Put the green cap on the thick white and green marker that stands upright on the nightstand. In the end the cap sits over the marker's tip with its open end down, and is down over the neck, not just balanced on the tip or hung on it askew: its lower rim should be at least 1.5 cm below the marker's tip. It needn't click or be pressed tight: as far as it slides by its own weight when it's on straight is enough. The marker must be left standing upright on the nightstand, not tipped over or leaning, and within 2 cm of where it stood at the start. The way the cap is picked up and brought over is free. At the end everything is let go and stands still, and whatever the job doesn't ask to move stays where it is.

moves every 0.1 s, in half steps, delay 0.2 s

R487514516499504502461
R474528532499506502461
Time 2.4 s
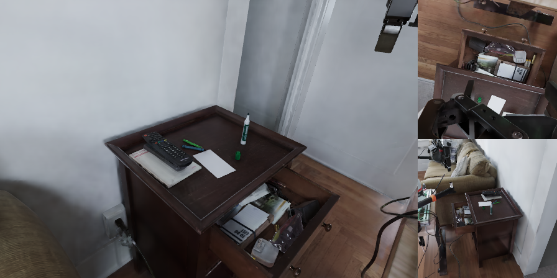C531 R574514348508600506447509416088e651436256

R460544549498508504462
R452556561496510503472
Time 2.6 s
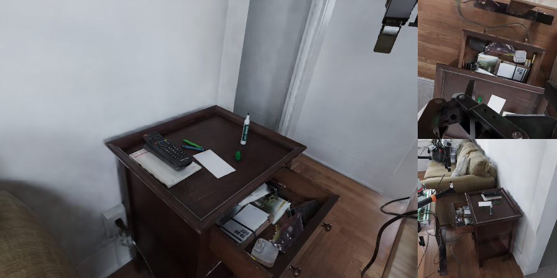C531 R574514349508600506447509416081e650436257

R449562566495512502482
R461546552496510500491
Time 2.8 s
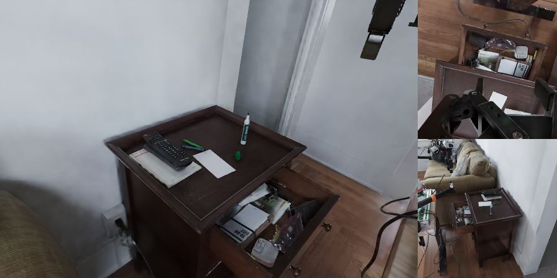C531 R571517352506600506446509416062e647433260

R459544555496510500500
R455542560497510501500
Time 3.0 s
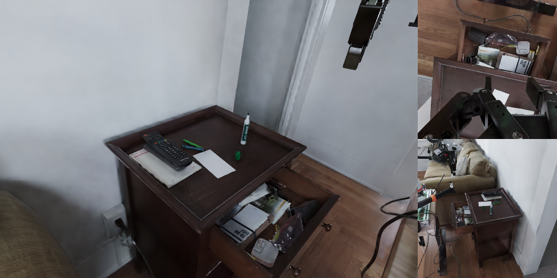C531 R568522355506600506444508417049e643430265

R448548568496510503500
R459538555497510501500
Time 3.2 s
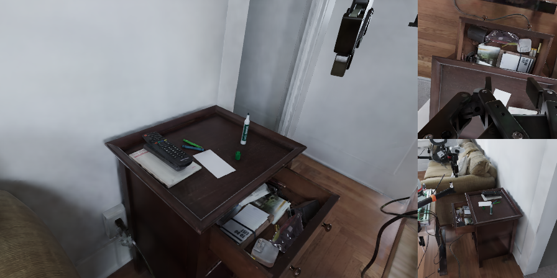C531 R565526358506600505443508418048e639427269

R458544557496510500500
R455548560496510503500
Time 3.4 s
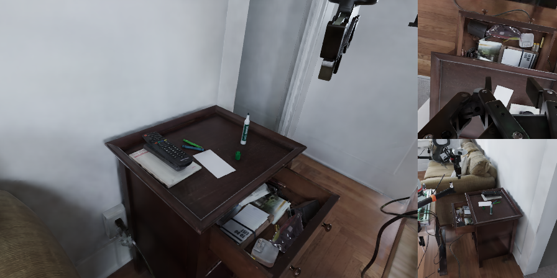C531 R562530362505600505442507419048e634424274

R449556566496512503500
R459544555496510503500
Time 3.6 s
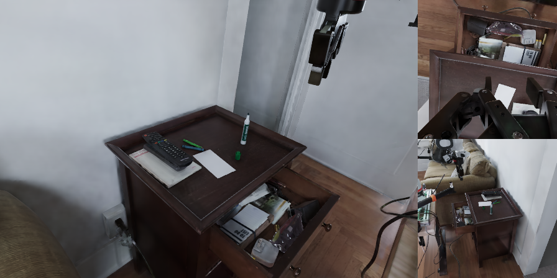C531 R559533365505600504441507420048e630422279

R458550557496510503500
R457554561496510503500
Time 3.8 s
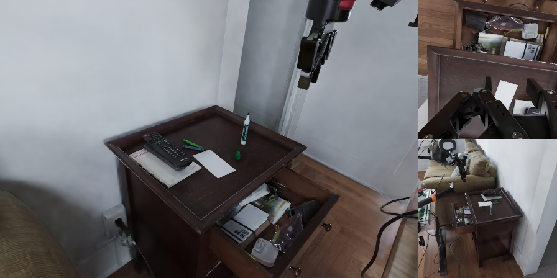C531 R556537369505600504440506420048e625421284

R452560565496510503500
R460550554497510501500
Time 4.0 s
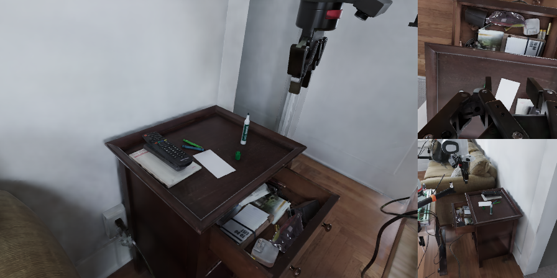C531 R554541372504600503439505421048e621421289

R460556554497510501500
R457560556497510501500
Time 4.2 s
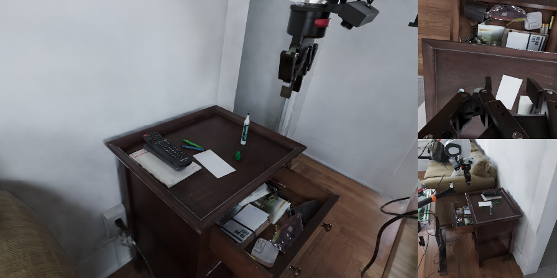C531 R551545375503600503437504422048e616421294

R455566560498510504500
R462554550496510503500
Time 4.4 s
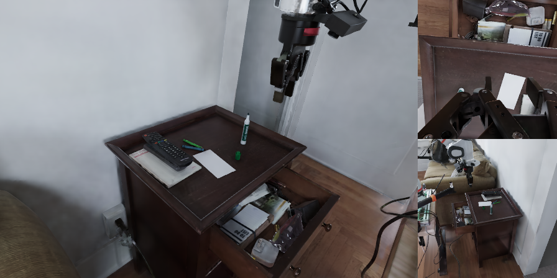C531 R549549378504600502436504423048e611421299

R464560551496510503500
R460564554498510504500
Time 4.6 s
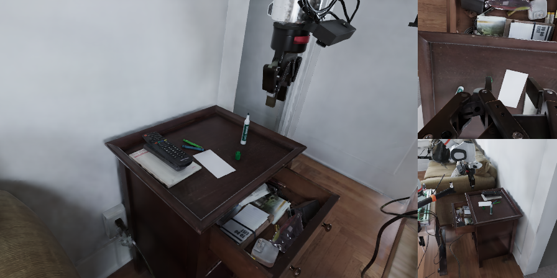C531 R546554381503600502435503424048e607422303

R458572559498510504500
R465560549499508502500
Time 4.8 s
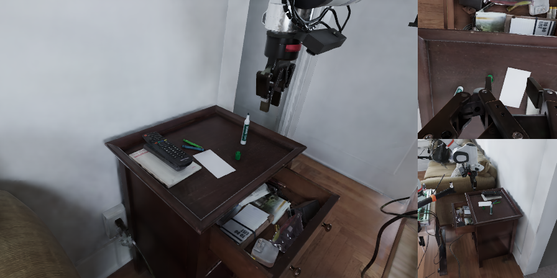C531 R544558384502600501434503425048e603423308

R467566550499508502500
R465570549498508504500
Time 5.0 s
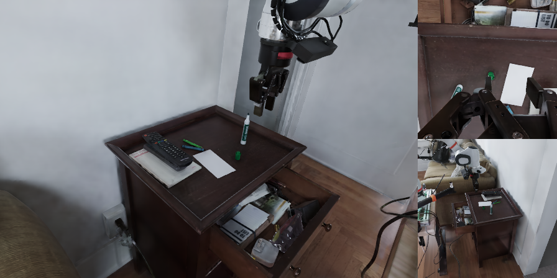C531 R542563387502600501432502426048e598425312

R464574551498510504500
R468564544498508504500
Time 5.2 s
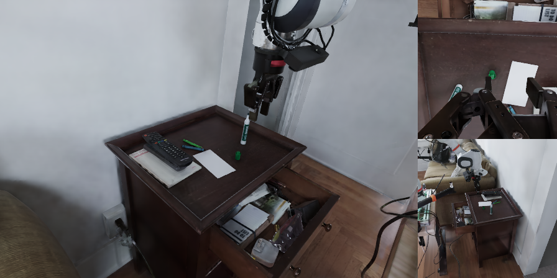C531 R540568389502600501431502427048e595428316

R470558540
R472550535
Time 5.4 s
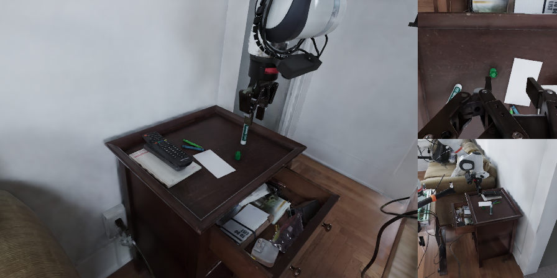C531 R538573392501600501430501429048e591430320

R474542532
R479534527
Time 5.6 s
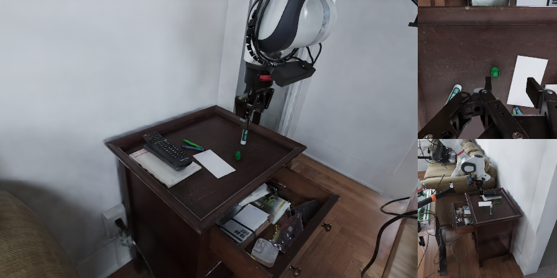C531 R537577394501600500429501429048e588433324

R481528524
R483524520
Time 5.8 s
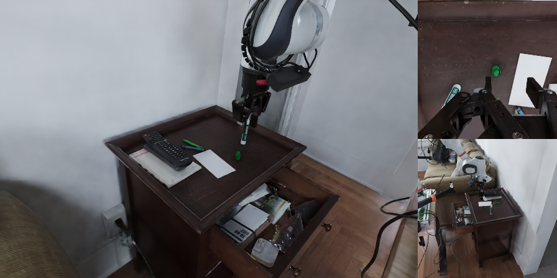C531 R536580395501600500429501430048e586435326

R483520518
R483518518
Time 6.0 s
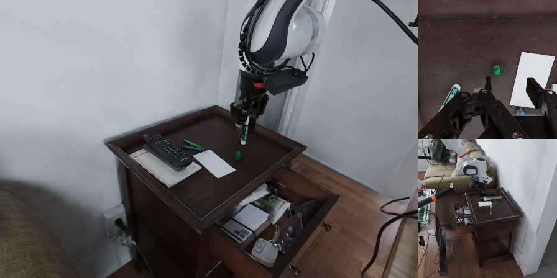C531 R535582396502600500429501430048e584437327

R483518518
R484518517
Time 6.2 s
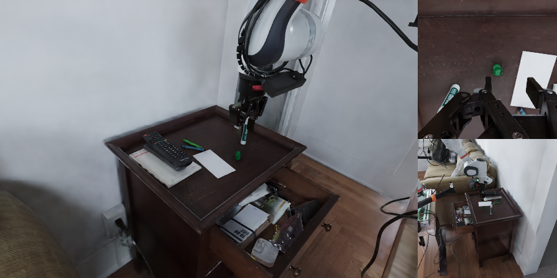C531 R535584396502600500429501430048e583438328

R487516516
R488510514
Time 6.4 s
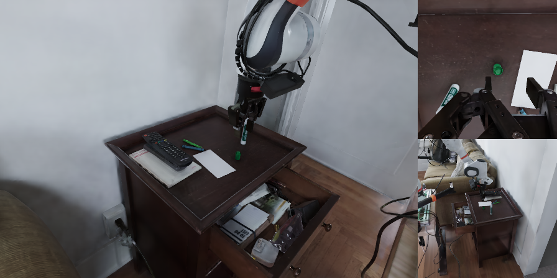C531 R534585397502600500429501430048e583438329

R489506512
R490502511
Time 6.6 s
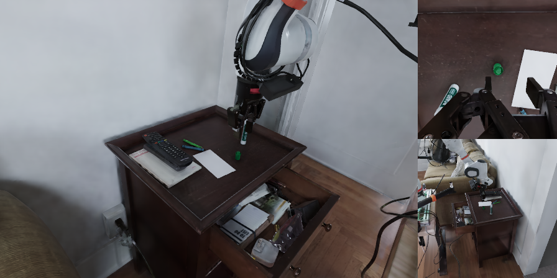C531 R534586397502600500429501430048e582439330

R490500511
R490500511
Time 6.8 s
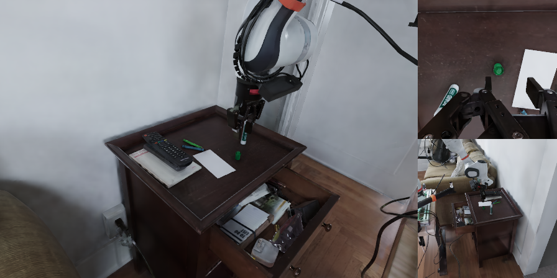C531 R534587397502600500429502430048e582440330

R493500510
R496500507
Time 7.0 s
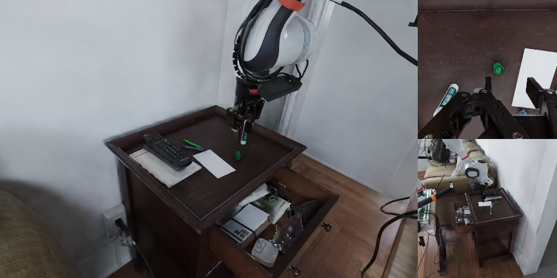C531 R533587398501600500428501430048e582440331

hold
hold
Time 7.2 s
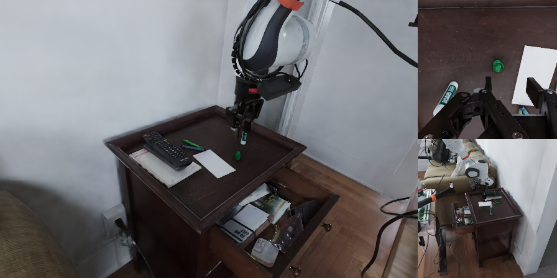C531 R533587399500600500428500430048e582440331

hold
hold
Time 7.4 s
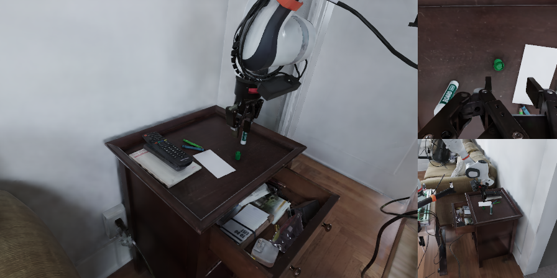C531 R533587399500600500428500430048e582440331

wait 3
R504516500
R507534504
R509560505
R507574508
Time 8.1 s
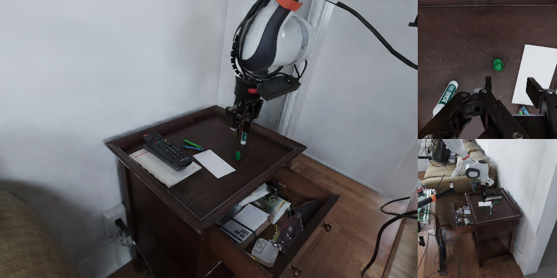C531 R533587399500600500429500430048e582441332

R504572509
R500564509
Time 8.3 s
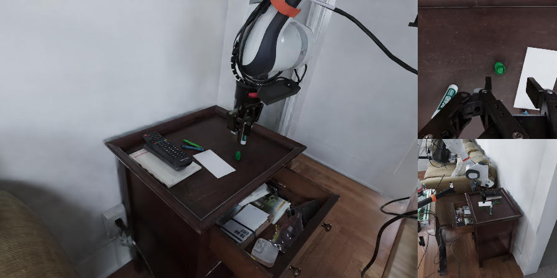C531 R533591399500600500429500430048e581442333

R495552509
R495542509
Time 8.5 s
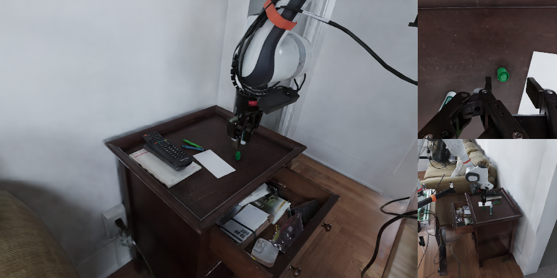C531 R534597399501600500429500430048e579445336

R494528506
R496522507
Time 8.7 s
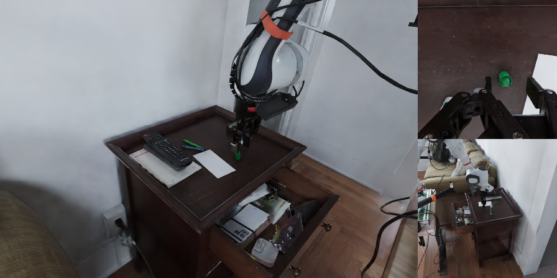C531 R534600399501600499428500430048e577448338

R497520505
R497520505
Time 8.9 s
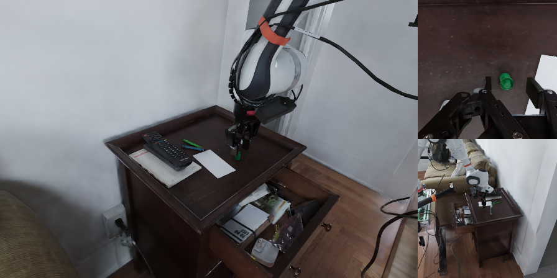C531 R534603399501600499428500430048e577449339

R497518505
R497518505
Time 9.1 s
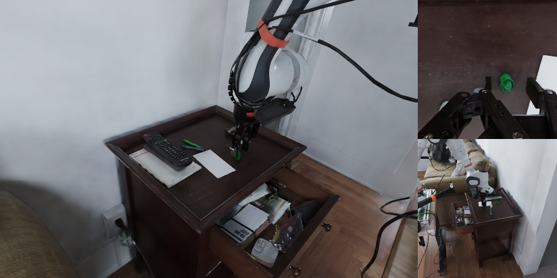C531 R534604399501600499428500430048e576450339

R497520505
R497514505
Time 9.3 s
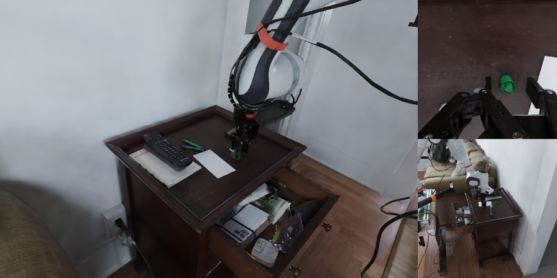C531 R534605399501600499428500430048e576451340

R498510504
R498506504
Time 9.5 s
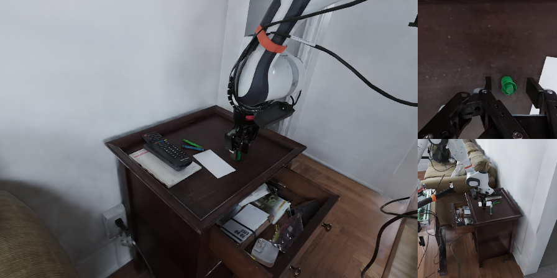C531 R534606399501600499428500430048e575452340

R498502504
R498502504
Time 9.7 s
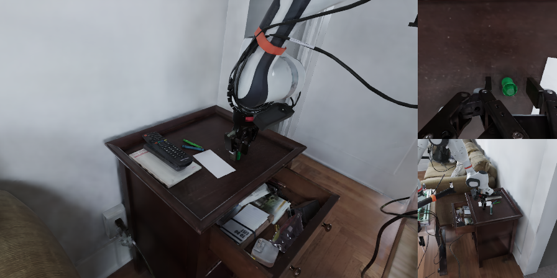C531 R534607399501600499428500430048e575452341

R498502504
hold
hold
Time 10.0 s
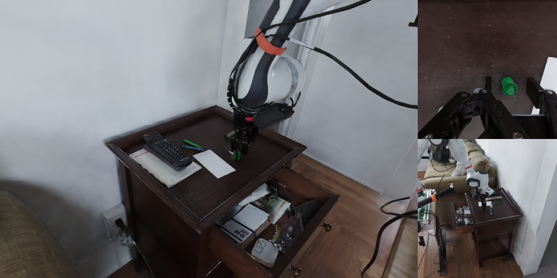C531 R534607400500600500428500430048e575453341

hold
hold
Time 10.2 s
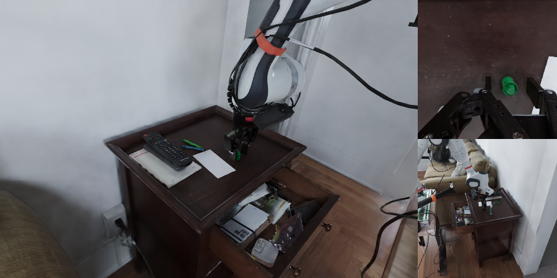C531 R534607400500600500429500430048e575453341

hold
hold
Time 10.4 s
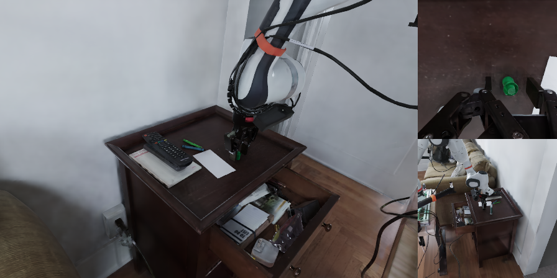C531 R534608400500600500429500430048e575453341

R500498500500500500460
R500498500500500500460
R500498500500500500460
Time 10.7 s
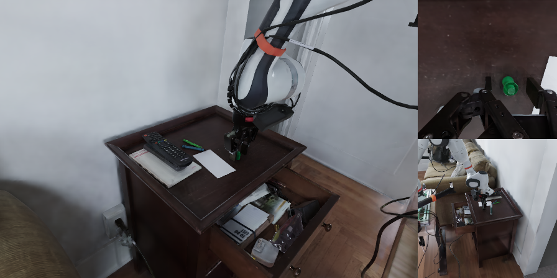C531 R534608400500600500429500430047e575453341

R500500500500500500464
R500500500500500500473
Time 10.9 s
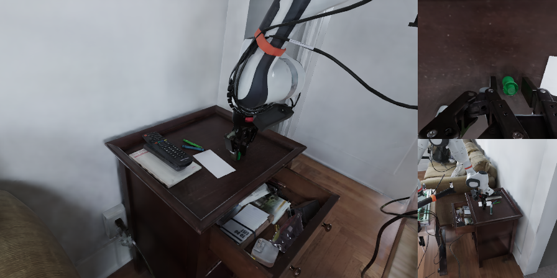C531 R534608400500600500429500430032e575453341

R500500500500500500483
R500500500498500499484
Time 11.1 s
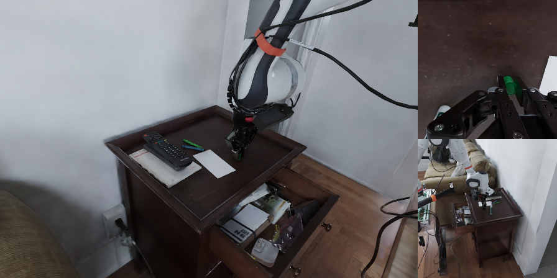C531 R534608400500600500429500430017e575453341

R501500498498500499484
R501500498498500499484
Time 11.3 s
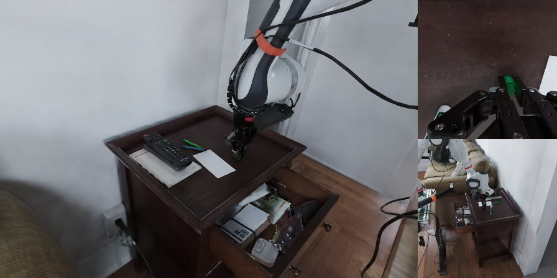C531 R534607400500600500429500430016e575453341

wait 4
R501482498
R500464500
R501434503
R504406505
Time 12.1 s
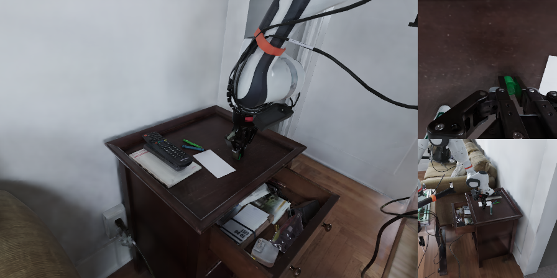C531 R534607400500600500429500430016e575453341

R510372515
R519346524
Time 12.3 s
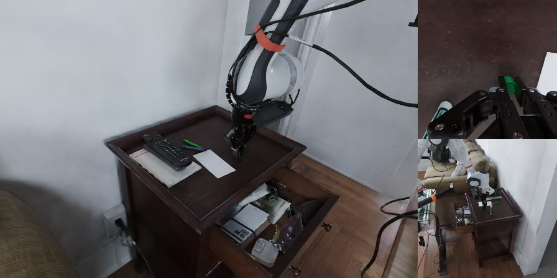C531 R533605401500600499429499430016e576451340

R530342545
R539346563
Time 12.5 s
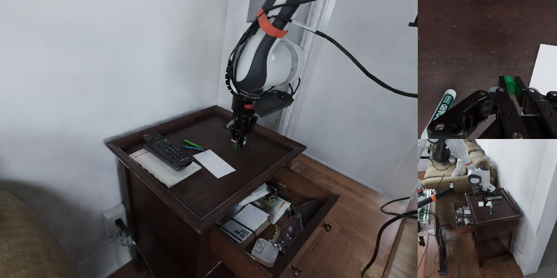C531 R532597403500600499428499430016e578447338

R540386573
R538428570
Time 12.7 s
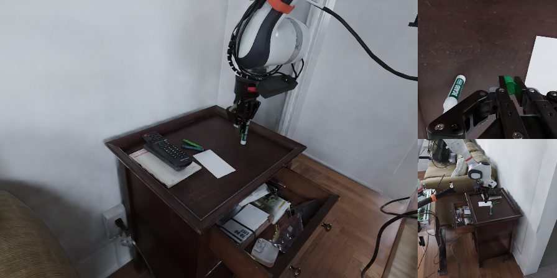C531 R533586406499600499428498430016e582442335

R531464557
R523492546
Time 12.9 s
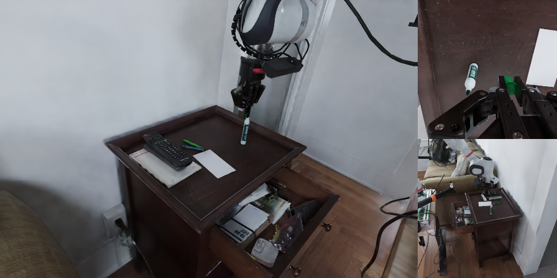C531 R536576412498600499428498430016e586439333

R516506538
R513512536
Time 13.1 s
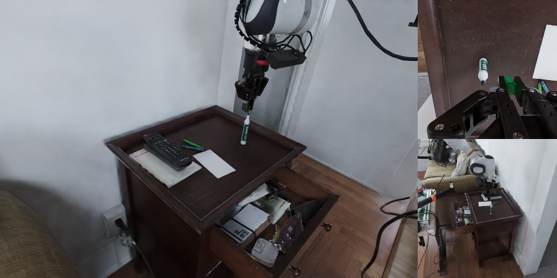C531 R538573417498600499428498430016e587439334

R510512528
R509512525
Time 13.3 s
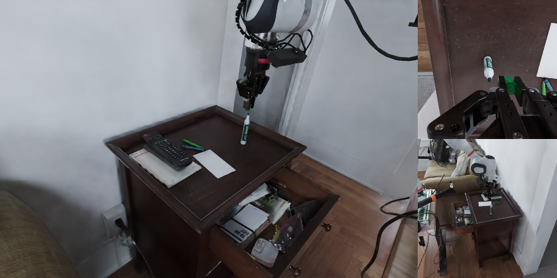C531 R539573419498600499428498430016e587440335

R508510523
R509512521
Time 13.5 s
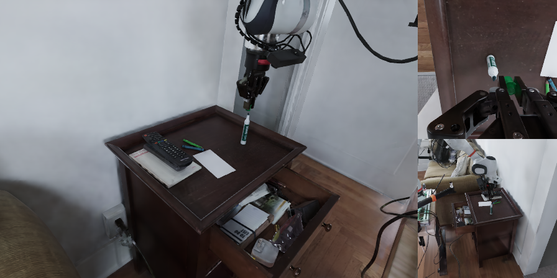C531 R539574421499600499428498430016e587441336

R509510518
R509510518
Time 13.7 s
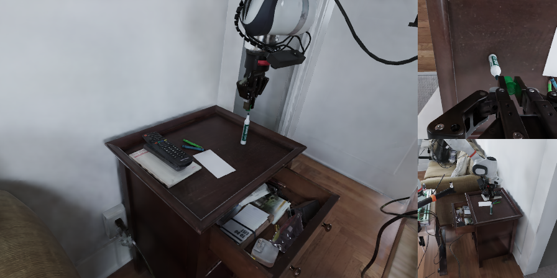C531 R540575422499600499428498430016e587442337

R509512518
R508508515
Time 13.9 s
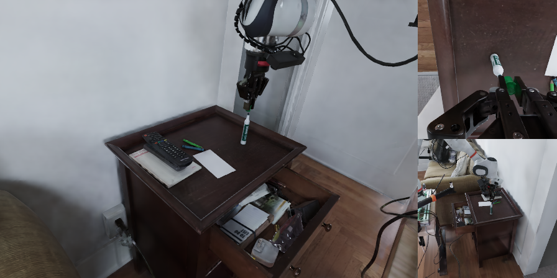C531 R540576423499600499429498430016e586442338

R506506510
R505504507
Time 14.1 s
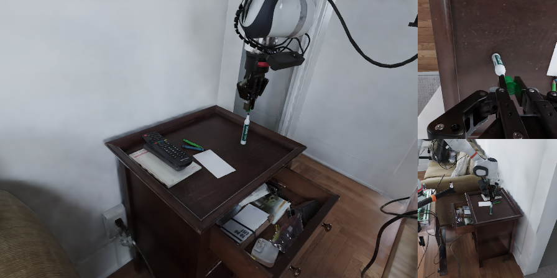C531 R540576424499600499429498430016e586443338

R503500506
R503500506
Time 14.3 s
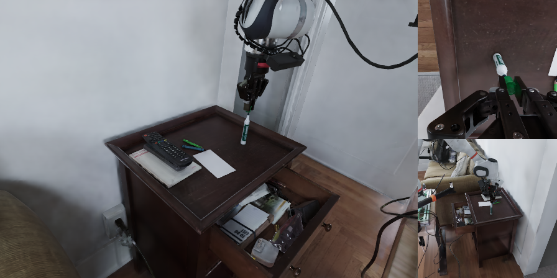C531 R540577424499600499429498430016e586443339

R503500506
R504500505
R505500503
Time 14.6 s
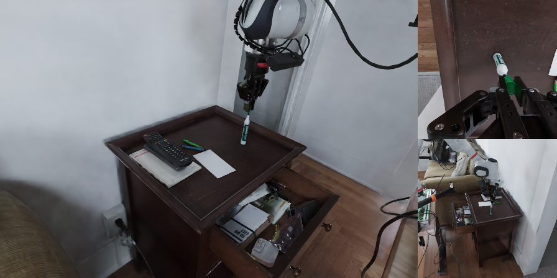C531 R540577424499600499429498430016e586444339

hold
hold
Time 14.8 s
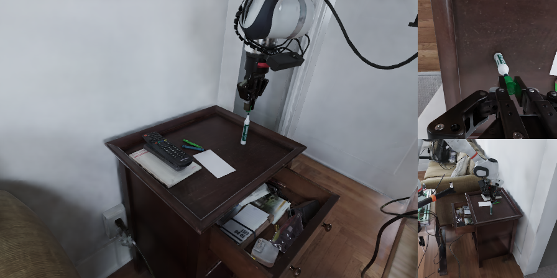C531 R541577425499600499428499430016e586444339

hold
hold
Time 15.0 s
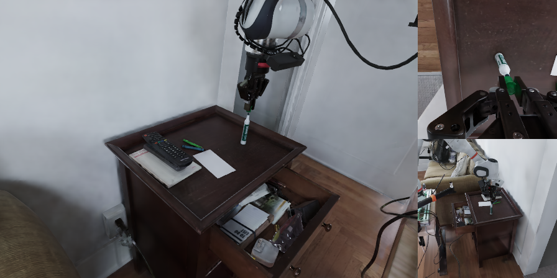C531 R541577425500600499428499430016e586444339

hold
hold
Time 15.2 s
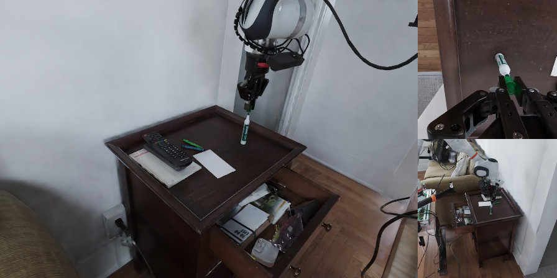C531 R541577425500600499429499430016e586444339

hold
R500504500
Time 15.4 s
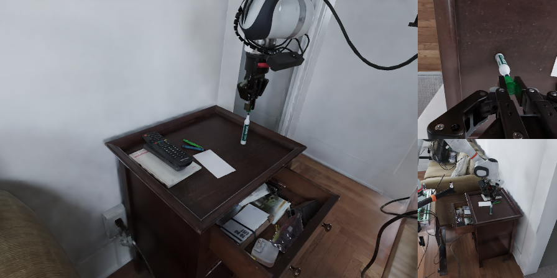C531 R541577425500600499429500430016e586444339

R498506499
R498508499
R498508499
R498508499
R497508501
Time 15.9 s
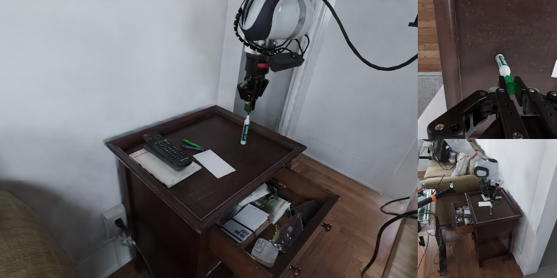C531 R541577424501600499429500430016e586444339

R497508501
R497510501
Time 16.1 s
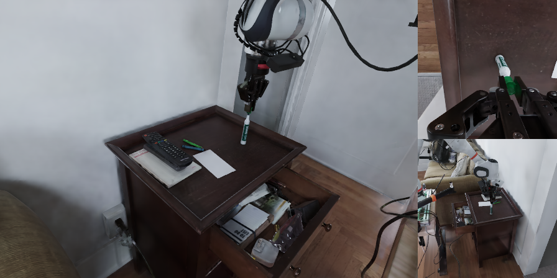C531 R541578424501600499429500430016e585444339

R497510501
R496510503
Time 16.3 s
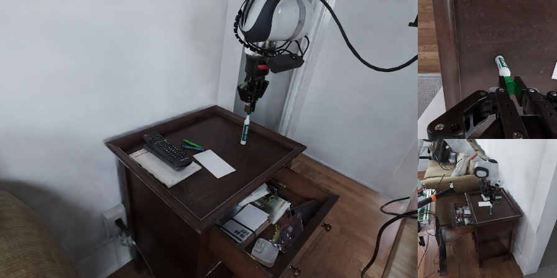C531 R541578424501600498429500430016e585444339

R496512503
R496512503
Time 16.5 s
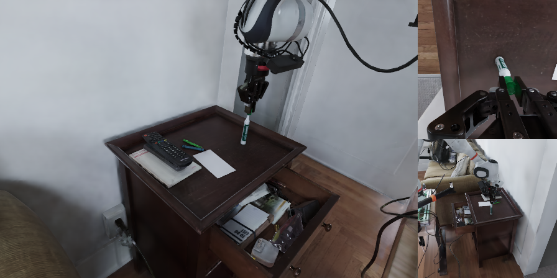C531 R542579424501600498429499430016e585444339

R495512504
R495512504
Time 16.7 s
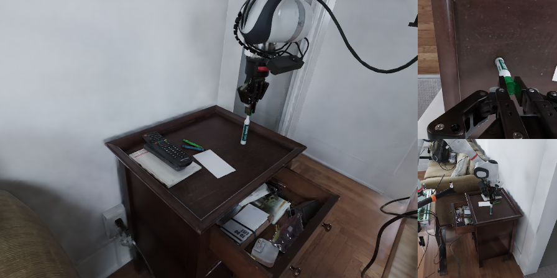C531 R542580424501600498429499430016e585445340

R494512506
R494514506505502503490
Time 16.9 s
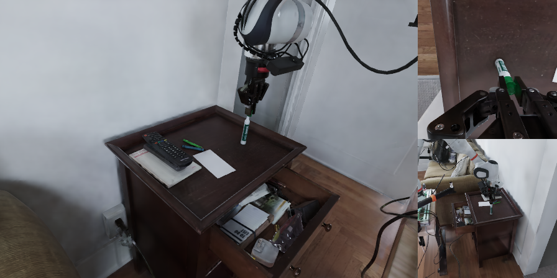C531 R542580423502600498429499430016e585445340

R493514505505502503490
R493514505
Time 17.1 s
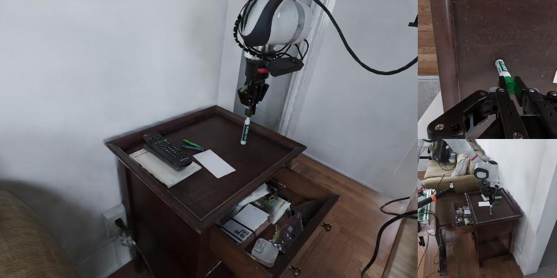C531 R542581423502600498429499430016e585445340

R494510503
R495508504
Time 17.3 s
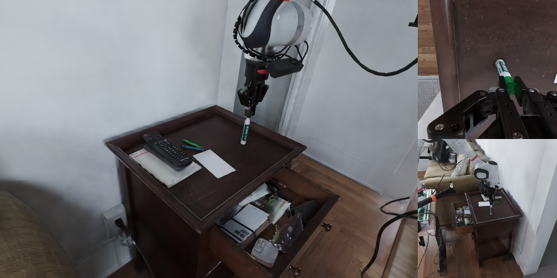C531 R542582423502600498429500430016e585446340

R494504506
R494504506
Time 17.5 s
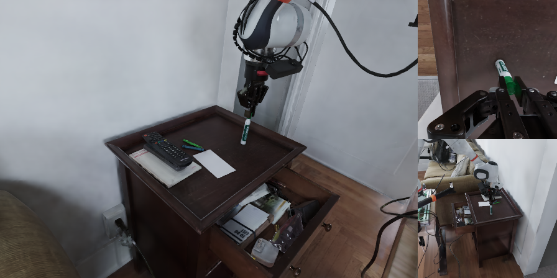C531 R542582423502600498429500430016e584446341

R494504506
R494504506
R496504503
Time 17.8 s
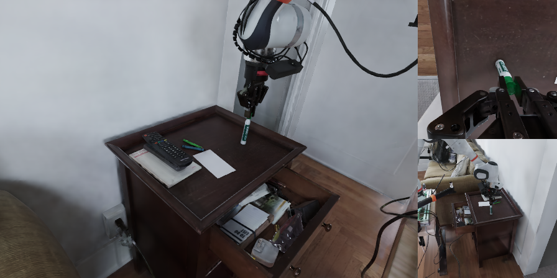C531 R542583423502600498429500430016e584446341

hold
hold
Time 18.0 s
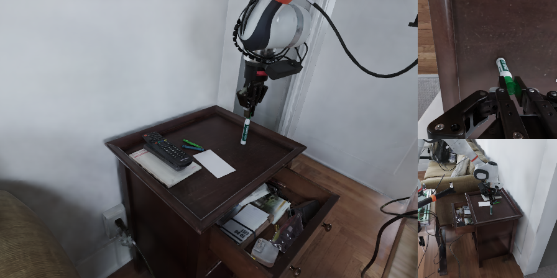C531 R541583424501600499429500430016e584446341

R500500496
R501500494
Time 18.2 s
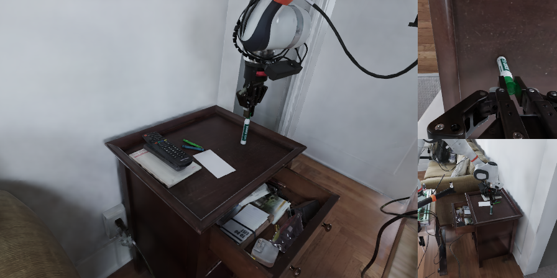C531 R541583425501600500428500430016e584446341

R501500494
R501500494
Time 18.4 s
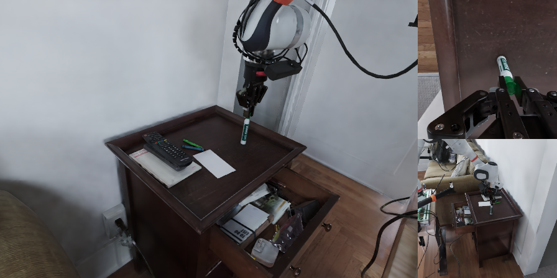C531 R541583425501600500428500430016e584446341

R503500495
R503500495
R503500495
R502498496
R502498496
R502498496
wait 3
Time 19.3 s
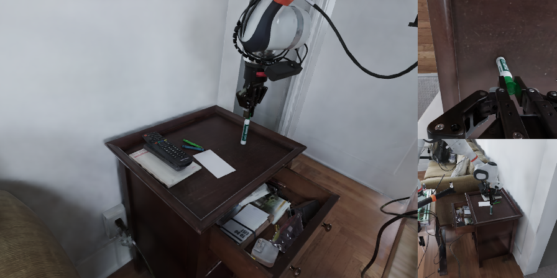C531 R541583424501600500428500430016e584446341

hold
hold
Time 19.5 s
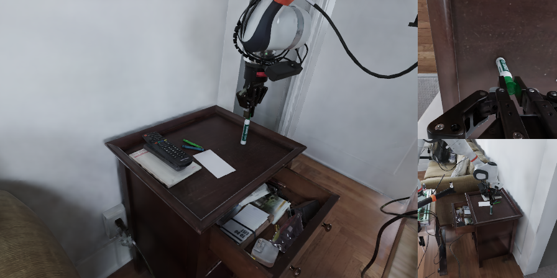C531 R541583424501600500428500430016e584446341

R499498502500500500540
R499498502500500500540
R499498502500500500540
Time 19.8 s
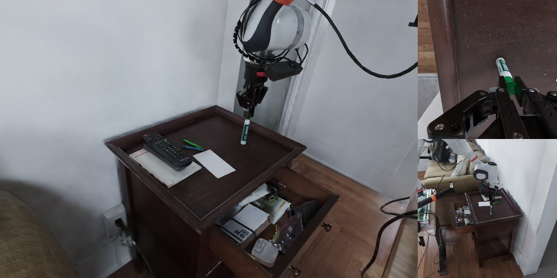C531 R541583424501600500428500430016e584446341

R499496502500500500540
R498492504500500500540
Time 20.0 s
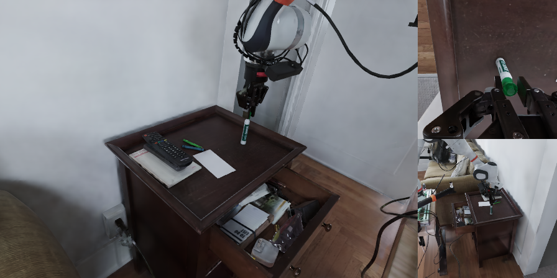C531 R541583424501600500428500430030e584446341

R498490504500500500540
R498478504500500500536
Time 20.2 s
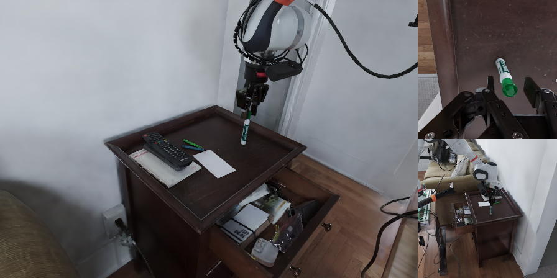C531 R541583424501600500428500430047e584446341

R499468502500500500527
R499452502500500500519
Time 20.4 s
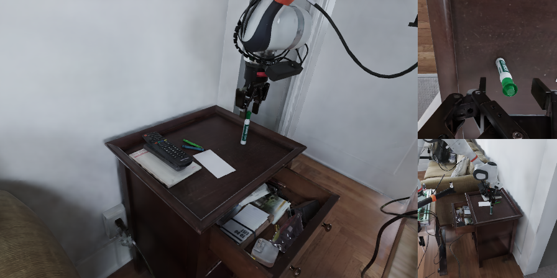C531 R541583424501600500428500430065e584446341

R501438498498500499510
R505428496
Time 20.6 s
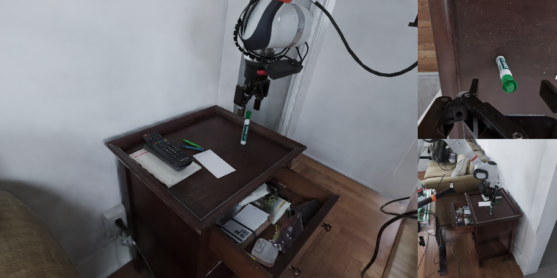C531 R541581424500600501428500430083e585445340

R506422492
R508428493
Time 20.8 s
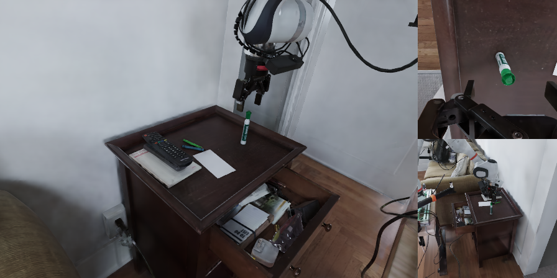C531 R540577425499600501428500430088e586444339

R508436493
R510458494
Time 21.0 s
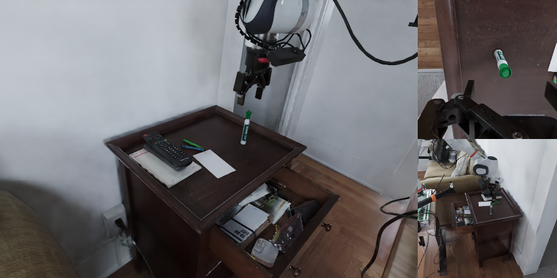C531 R540572425499600501428500430088e587441337

R512478495
R512492495
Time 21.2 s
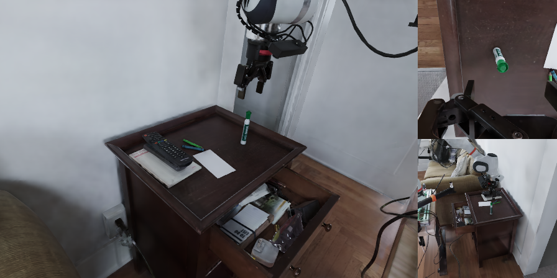C531 R540567425498600501428499430088e588439335

R512498495
R509498496
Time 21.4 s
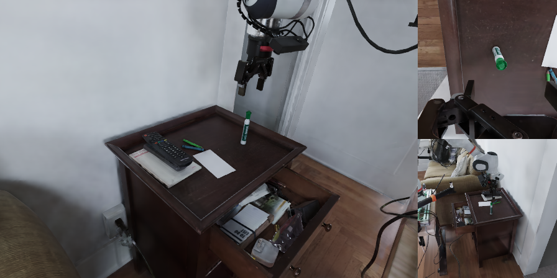C531 R540566425498600500428499430088e589439334

R505498498
hold
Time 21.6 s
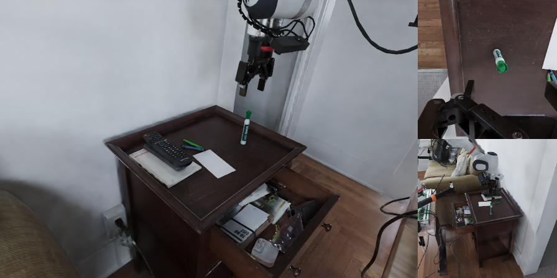C531 R541566424500600500428500430088e589439334

R497496501
R497496501
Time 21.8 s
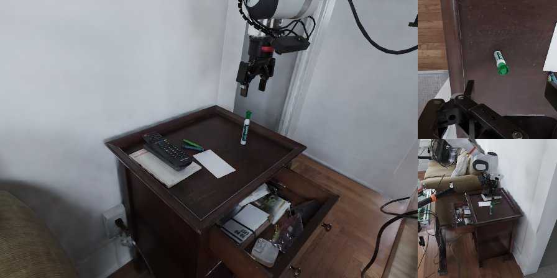C531 R541566424500600499428500430088e589439334

R496498500
hold
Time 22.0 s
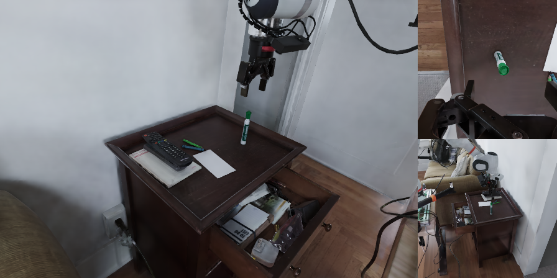C531 R542566424501600499428500430088e589439334

hold
hold
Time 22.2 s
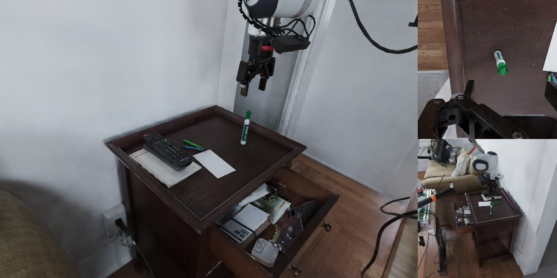C531 R541565424501600500428500430088e589438334

hold
hold
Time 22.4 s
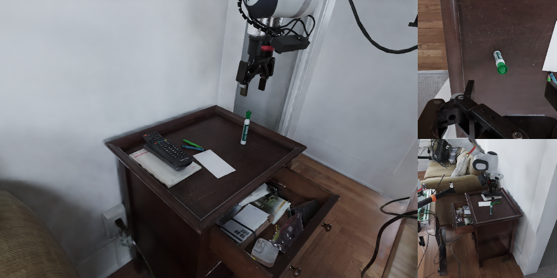C531 R541565424501600500428500430088e589438334

hold
hold
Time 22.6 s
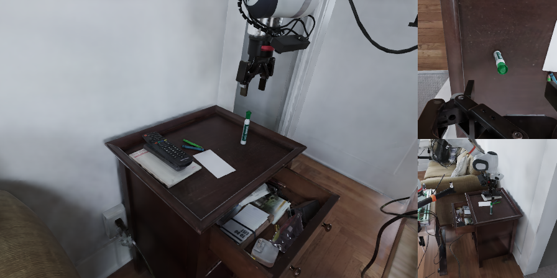C531 R541565424501600500428500430088e589438334

hold
hold
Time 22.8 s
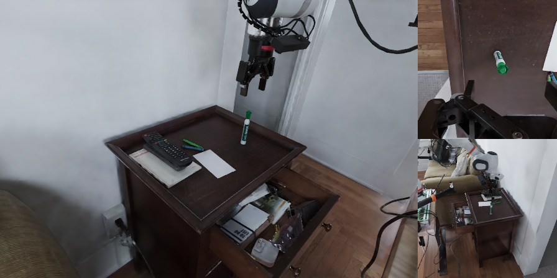C531 R541565424501600500428500430088e589438334

hold
hold
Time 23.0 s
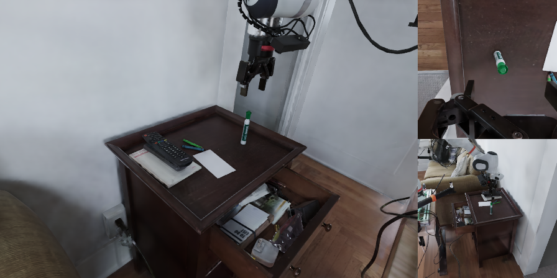C531 R541565424501600500428500430088e589438334

hold
hold
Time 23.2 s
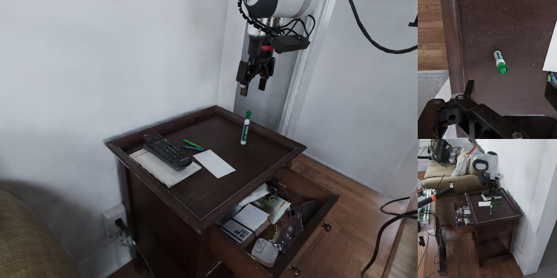C531 R541565424501600500428500430088e589438334

hold
hold
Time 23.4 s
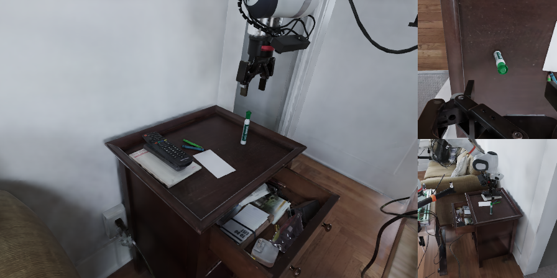C531 R541565424501600500428500430088e589438334

done
